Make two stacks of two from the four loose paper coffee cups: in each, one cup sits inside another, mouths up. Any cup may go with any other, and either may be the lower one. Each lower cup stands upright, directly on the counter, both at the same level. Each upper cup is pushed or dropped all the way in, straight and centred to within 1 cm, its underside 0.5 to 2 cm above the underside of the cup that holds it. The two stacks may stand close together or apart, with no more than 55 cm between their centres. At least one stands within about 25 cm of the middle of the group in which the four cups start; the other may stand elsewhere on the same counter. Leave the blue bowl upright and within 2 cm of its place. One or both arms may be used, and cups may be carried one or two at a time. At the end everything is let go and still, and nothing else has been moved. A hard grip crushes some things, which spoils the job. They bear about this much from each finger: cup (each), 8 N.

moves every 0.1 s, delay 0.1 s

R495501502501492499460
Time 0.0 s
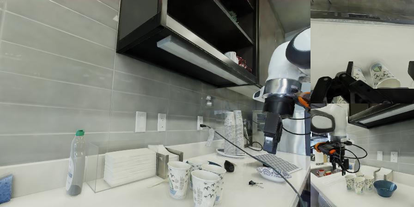C495 R584523363478597494434481428088e664437268

R489503503502484498460
R480505507503478497460
R473506513504474496460
R467507518505473496465
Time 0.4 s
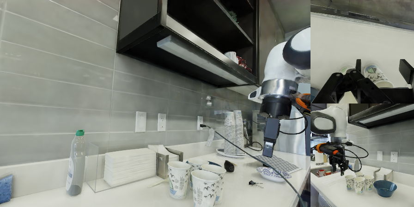C495 R581524362480598493444483419060e663436271

R462509522505472496476
R460511524505472496485
R459512525505472496495
R460513525505473495500
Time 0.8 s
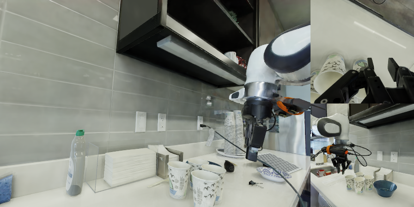C495 R569527365486599493471489405030e655431282

R460513525505473495500
R460514524505472496500
R459515524505472496500
R461515524505473496500
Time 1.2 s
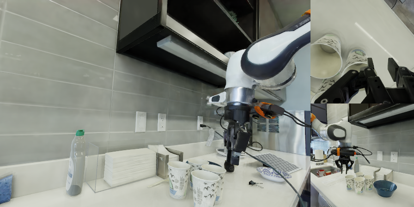C495 R559531369491599493494493400030e646428291

R465515523504476496500
R471512521504480497500
R476510519504482497500
R481508516504484498500
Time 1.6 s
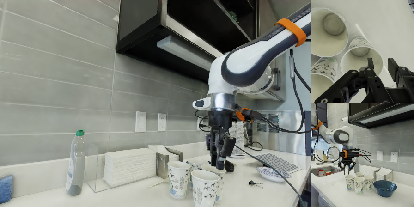C495 R550536372496600494517495402030e635428299

R484506514504485499500
R486504512503487499500
R488503511503489499500
R489503511504488499500
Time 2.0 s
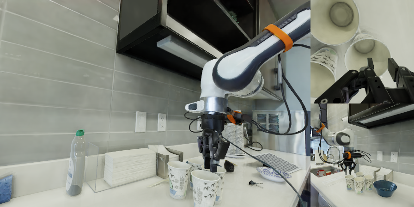C495 R545539374498600496530497405030e630428302

R489503511504485499500
R489504510504483498500
R490503509503486499500
R492501508503491499500
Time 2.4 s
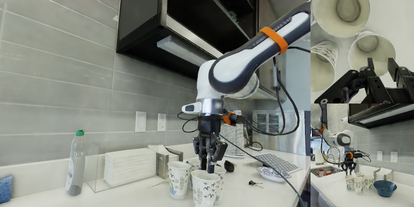C495 R543540375500600498543498410030e627429303

R494500508503495500500
R496498508502497500500
R496498507502497500500
R496498507502497500500
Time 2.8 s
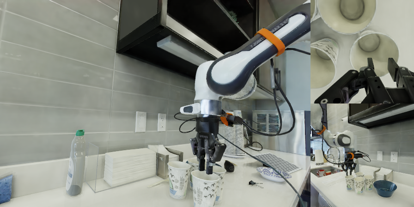C495 R542541376500600498546498411030e626429304

R497498506
R498499504
hold
hold
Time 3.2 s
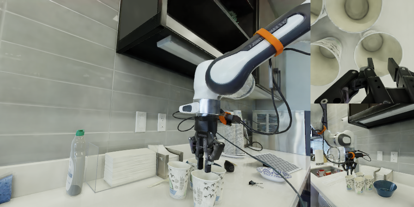C495 R542540377500600500548500412030e626429304

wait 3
R502503500
R503505501
R505507501
R505507501
R506509501
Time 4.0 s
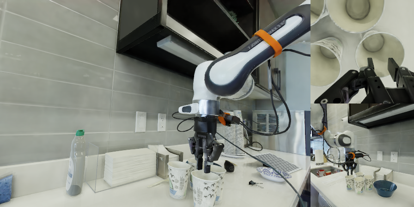C495 R541541377501600500548500412030e625429304

R507510501
R507510501
R507511500
R506512499
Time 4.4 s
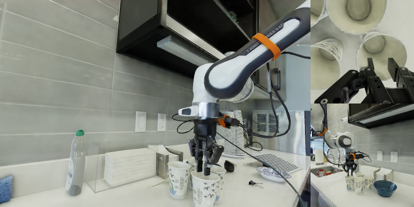C495 R542543378501600500548500412030e624429305

R506510499
R506509499500501501520
R505508499500501501520
R505508498499501501517
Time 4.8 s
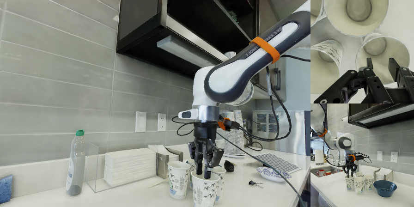C495 R542545378501600501548500412042e623430306

R506509498499501501508
R505511498
R505512498
R505513498
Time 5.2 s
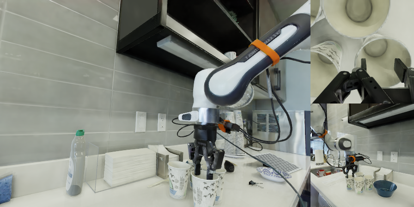C495 R542548378501600501548500412050e622430306

R505513498
R505512497
R505511497
R505510496
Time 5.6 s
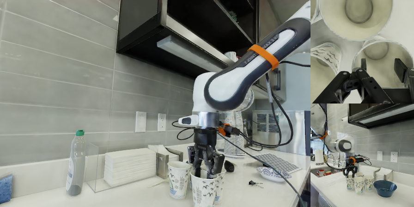C495 R542551378501600501548500412050e621430307

R505510496
R505512496
R506514495
R506516495
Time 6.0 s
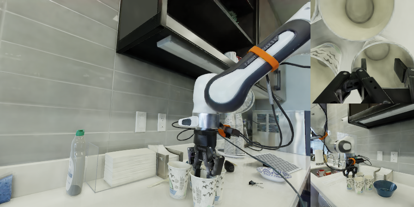C495 R542551379501600502548501412050e621430307

R507518494
R500500500500500500500
hold
hold
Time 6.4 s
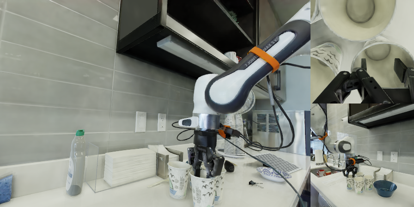C495 R542551379500600502548502413050e621430307

hold
R501507499499500500500
R502514498497500500500
R502514498
R502514498
R501493498
R501472499
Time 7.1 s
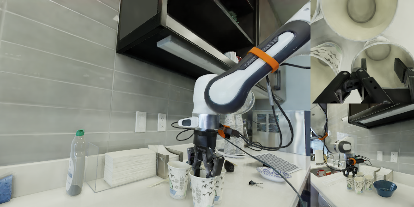C495 R542552379500600502549502413050e621430307

R501448499
R502427498
R504419496
R507419494
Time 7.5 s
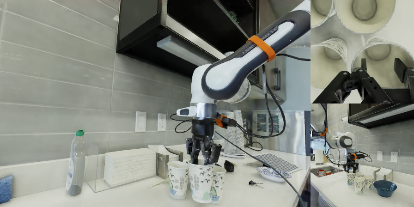C495 R540540380500600501549501413050e623430306

R503435498
R499451504
R490472516
R482487525
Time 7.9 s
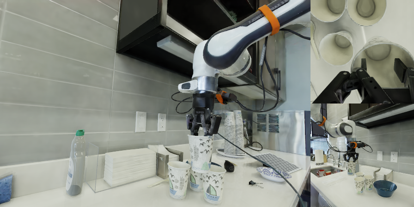C495 R539520382498600501549502413050e628429303

R480497527498501497500
R478503528498501497500
R478504526497500498500
R480502523496500499500
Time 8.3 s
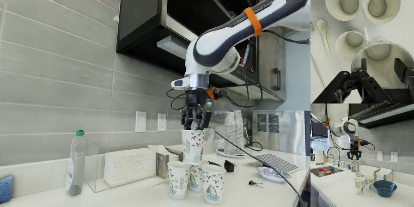C495 R534518389499600503549503413050e622430307

R483500519496501499500
R489498511496501500500
R490497508496501500500
R492497505496500501500
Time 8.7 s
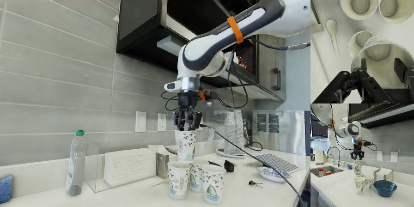C495 R529519396501600504549503413050e614433312

R492497504495500501500
R493498504495501501500
R493499504495501501500
R493499504496501501500
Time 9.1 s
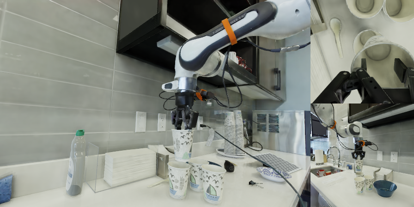C495 R527518399501600503549503413050e612434313

R494499503496501501500
R496499500496501500500
R497498498496500501500
R499498496496500501500
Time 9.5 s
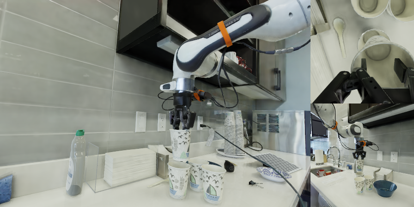C495 R525518401501600504549503413050e610435315

R500498495496501501500
R500498495496501501500
R500498495496501501500
R500498496496501501500
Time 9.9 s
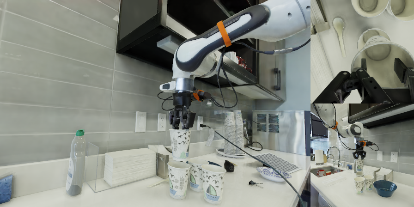C495 R525518400501600502549502413050e610435315

R500499498
hold
hold
hold
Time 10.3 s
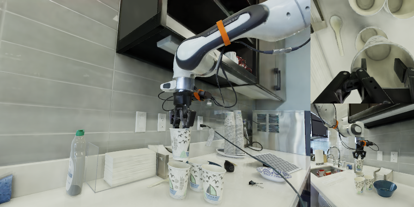C495 R525518400500600500548500412050e610435315

hold
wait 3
R499501502504500501500
R498502505508500503500
R498510505508500503500
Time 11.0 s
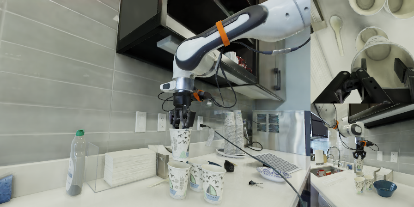C495 R525518400500600500548500412050e609435315

R501519502507500502500
R504532499505500501500
R505542498505500500500
R504534498504500500500
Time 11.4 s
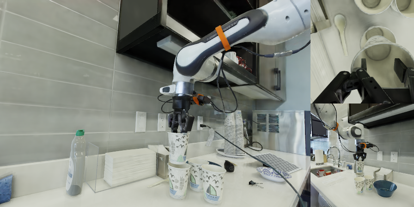C495 R524523401497600503548504412050e609436315

R503538498504500500500
R502538499504500500500
R501536499504500500500
R501534498504500500500
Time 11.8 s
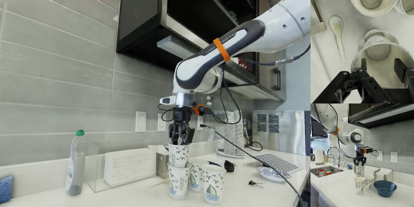C495 R524534401498600503548504412050e608436316

R500530498503500501500
R500525498503500501500
R500521498503500501500
R500515498503500501500
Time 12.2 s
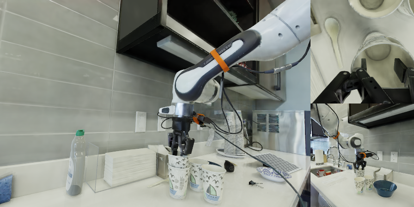C495 R525543401499600504548504412050e605438318

R499513498503500501500
R499512498503500502500
R499512498503500502500
R500512498503500502500
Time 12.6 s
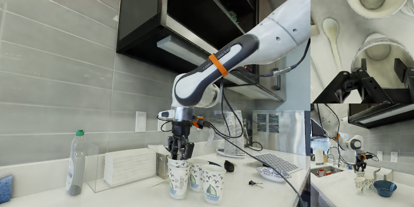C495 R525546401499600504548504412050e604438318

R500510497
R499508497
R499507497
R499504497502500501495
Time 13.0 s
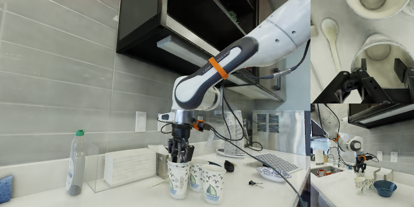C495 R525549401499600505548505412050e604439319

R499503497502500501495
R499502497
R499502498
R500502498
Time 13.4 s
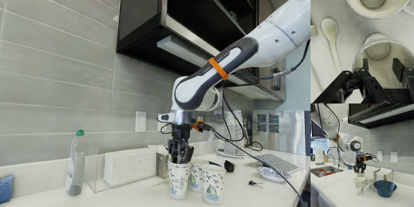C495 R524549401498600505548505412045e604439319

R500500500500500500500
R500500500
hold
hold
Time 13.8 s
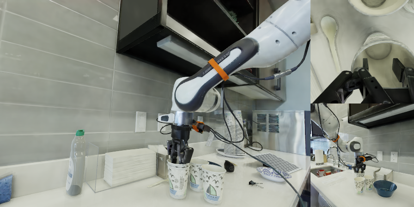C495 R524550401498600505548506413045e604439318

R500493501
R500487501
R500473501499500499500
R501460500498500499500
R514449498497500498485
R526443496497500498485
R540455494497500498488
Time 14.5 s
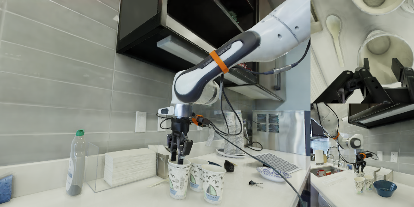C495 R524541401497600504548505412037e606437317

R550470493498499498500
R553485491498498498500
R556496488498498497500
R557501486497498497500
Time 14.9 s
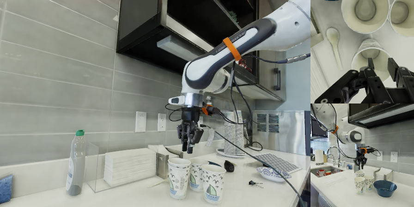C495 R535532402498600503547504412030e614433314

R553501486498498498500
R540499488
R533502490
R527505492
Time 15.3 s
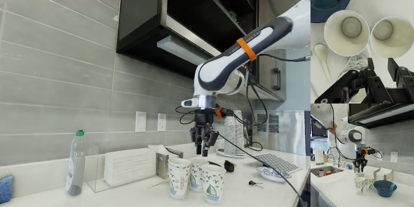C495 R549533399500600500546500411030e621431310

R524508494500497500500
R522508496
R519506498
R515504499
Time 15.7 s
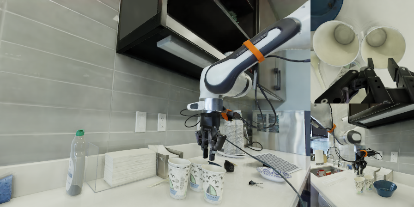C495 R553537398500600499547499412030e623430309

R511504499
R509504499
R508505499
R508506500
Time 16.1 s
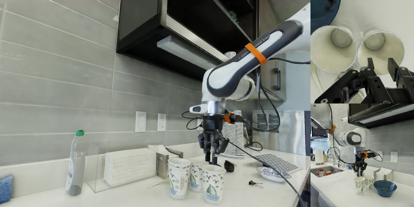C495 R555539397500600499547499412030e624430309

R507503501
R506500501
R506498502
R505497502
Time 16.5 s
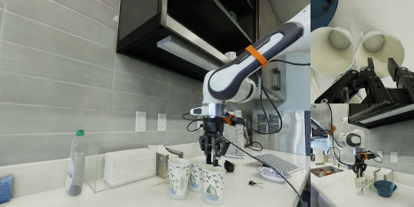C495 R556541397500600499547500412030e624430309

R505497502
R505497502
R505497501
R504497500
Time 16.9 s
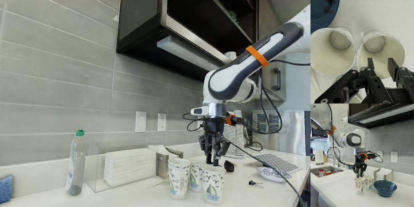C495 R556541397500600500548500412030e624430309

R502498499
hold
hold
hold
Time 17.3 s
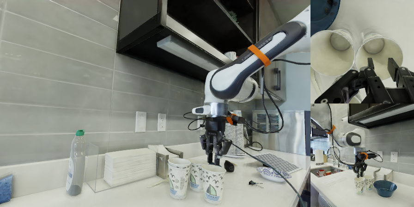C495 R557540397500600500549501413030e625430308

hold
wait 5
R499503499
R499506498
R498508496
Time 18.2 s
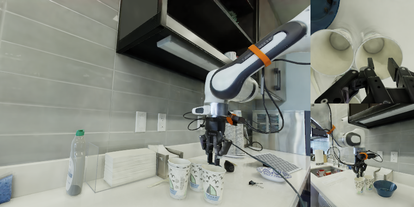C495 R557540397499600500549501413030e625430308

R499507497
R499508497
R499509498
R499509499
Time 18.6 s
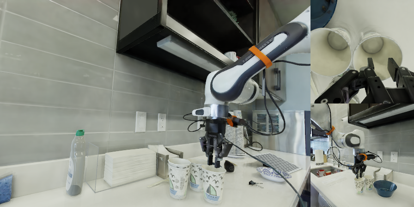C495 R557542396499600500549501413030e625430308

R499511500
R498511500
R498511501
R498510501499501499520
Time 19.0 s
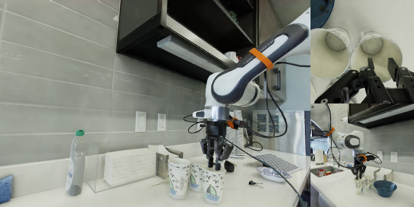C495 R557544395499600501549501413030e625430308

R497509502499502499520
R497510502499502499517
R497511502500501500508
R497512502
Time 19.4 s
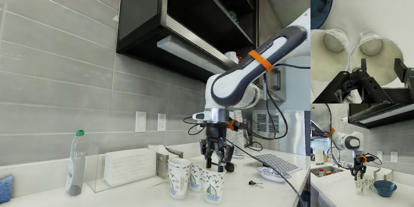C495 R558546395500600500549500413050e624430309

R497514502
R497514501
R497514501
R497511501
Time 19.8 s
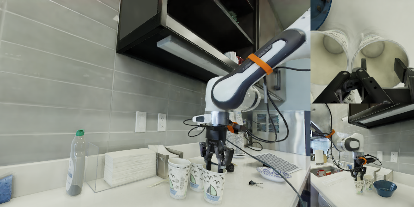C495 R558549395500600501549501413050e623430309

R497511501
R497511501
R497511501
R497512500
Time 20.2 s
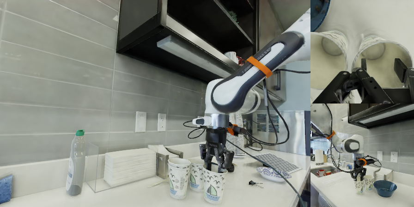C495 R558551395500600501549501413050e623430310

R497513500
R498515499
R498517498
R500500500500500500500
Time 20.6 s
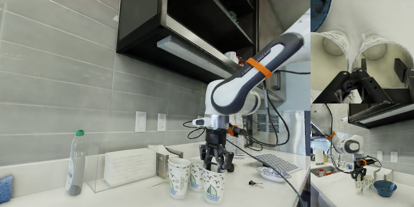C495 R557551396499600503549502413050e622431310

R500500500
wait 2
R501507499498500499500
R501514498497500499500
R501514498497500499500
R501514498497500499500
R501496499497500499500
R500478500497500499500
R500460500497500499500
R499442500
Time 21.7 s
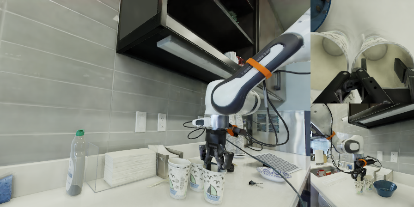C495 R557550396500600502550501413050e623430310

R500430500
R501426499
R503429498
R503435498
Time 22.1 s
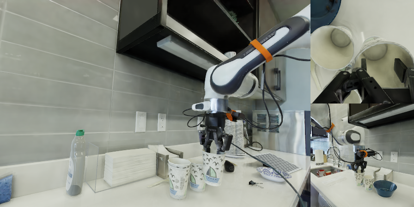C495 R557531397499600500550501413050e628429306

R499450505
R495463512
R489478525
R486488533499501497500
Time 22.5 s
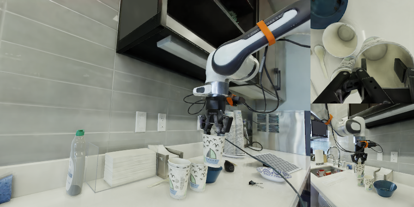C495 R556519398498600501550502414050e629429305

R487495532498501497500
R486499532498501497500
R486499528497501498500
R486496525497500499500
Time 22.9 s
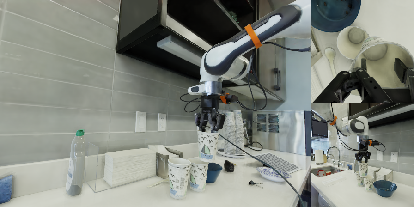C495 R553519406500600503550502413050e624430309

R487495521497500500500
R489494515497500500500
R491494512497500501500
R491494510496500501500
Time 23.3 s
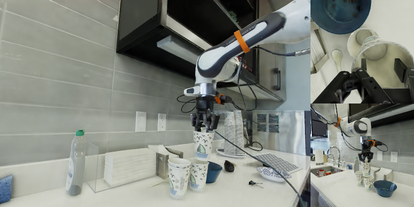C495 R551519412501600503550502413050e619432314

R492494510496500501500
R492494510497501501500
R491495511497501500500
R491496509497500500500
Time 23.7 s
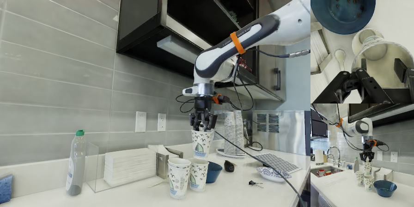C495 R550519415501600503550502413050e617433315

R492496507497500501500
R493496504497500501500
R495495502496500501500
R496495501497501501500
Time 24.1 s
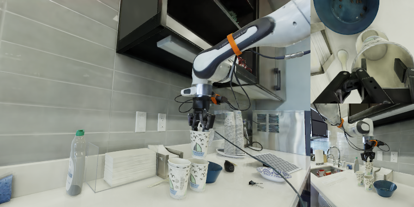C495 R549519416501600503550502413050e616434317

R496495501497501501500
R496495500497501501500
R496496501
R497497501
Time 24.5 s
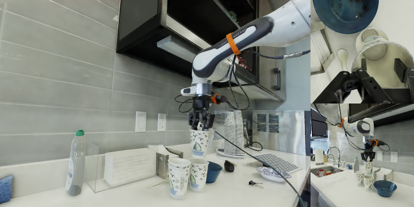C495 R548518416500600501549501413050e615434317

R498499501
hold
hold
hold
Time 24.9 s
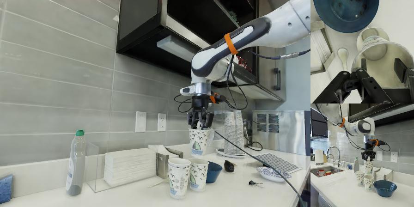C495 R548518417500600500549500413050e615435318

hold
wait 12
R502508501
R503516503500500499500
R503531503
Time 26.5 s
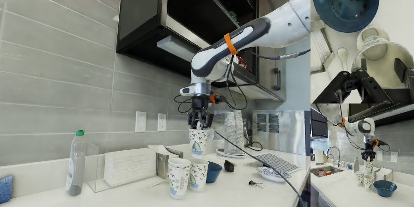C495 R548518417500600500549500413050e614435318

R502544503
R499540505
R498545505
R497545505
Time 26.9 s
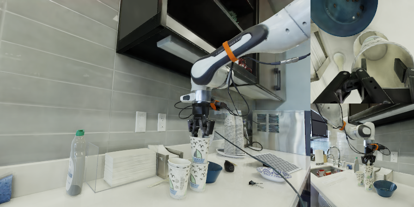C495 R549527416502600499549498413050e613435319

R497541505
R497539504
R497534504
R497530504
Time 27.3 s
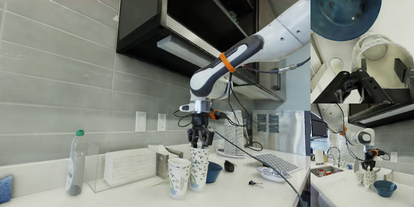C495 R549538416502600499549498413050e611437321

R497526504
R497520504
R497517504
R497516505
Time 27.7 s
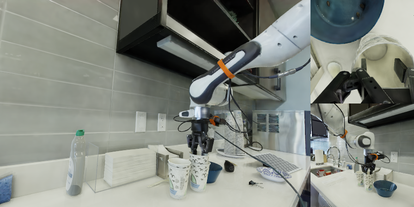C495 R549544416502600499549498413050e610438322

R497516505
R497517505
R497515504
R497513504
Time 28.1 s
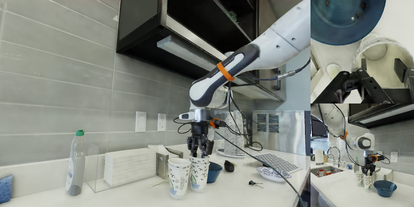C495 R549546416502600499549498413050e609438323

R497511504
R497509504502499501495
R497507504502499501495
R497506504
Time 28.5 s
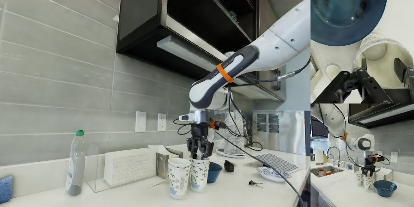C495 R549547416502600499549498413047e609438323

R497506504
R498506504
R500500500500500500500
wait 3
R500494500
R500488500
R500473500
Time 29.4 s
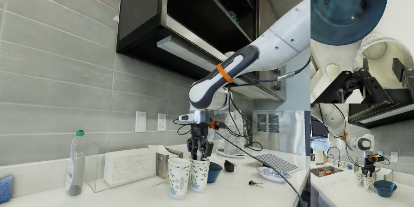C495 R549547416502600499549498413045e609438323

R501460499
R501446499500500499485
R503437499500500499485
R504441499500500498540
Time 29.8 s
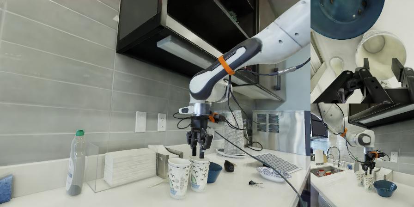C495 R547535416500600499549499413032e612437321

R505449500500501498540
R506469501500501497540
R506485502501501497540
R506496503501501496540
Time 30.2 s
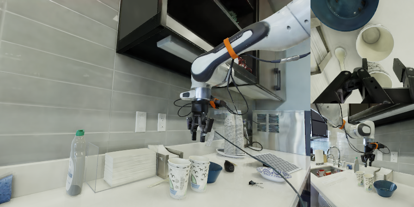C495 R547522416499600498550499413056e614435318

R506501502500501496532
R506501502500501496522
R506501502500501496513
R504500503501501497500
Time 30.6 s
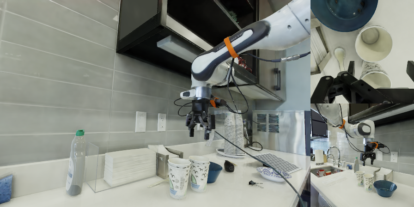C495 R548522415500600498550498413088e615435318

R502500503
R500500503
R499500502
hold
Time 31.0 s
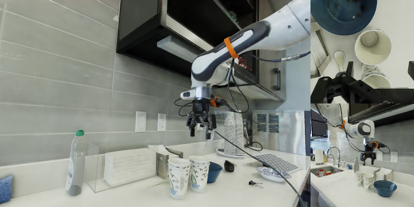C495 R549522416502600499549498413088e614435318

hold
hold
hold
hold
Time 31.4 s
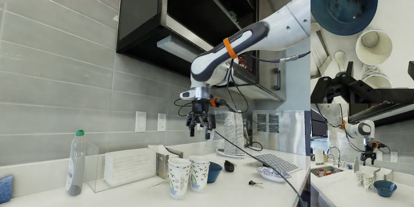C495 R549522416502600499549498413088e614435319

hold
hold
hold
hold
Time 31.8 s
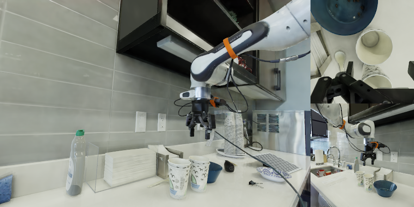C495 R549522416502600499549498413088e614435319

hold
hold
hold
hold
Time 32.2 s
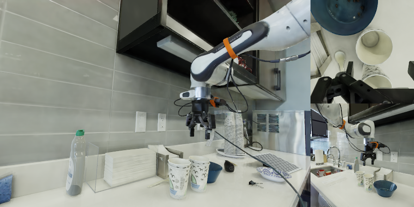C495 R549522416502600499549498413088e614435319

hold
hold
hold
hold
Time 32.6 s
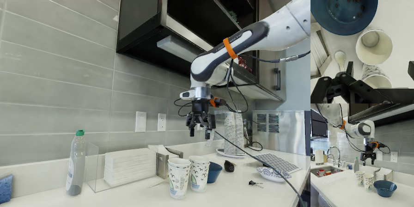C495 R549522416502600499549498413088e614435319

done
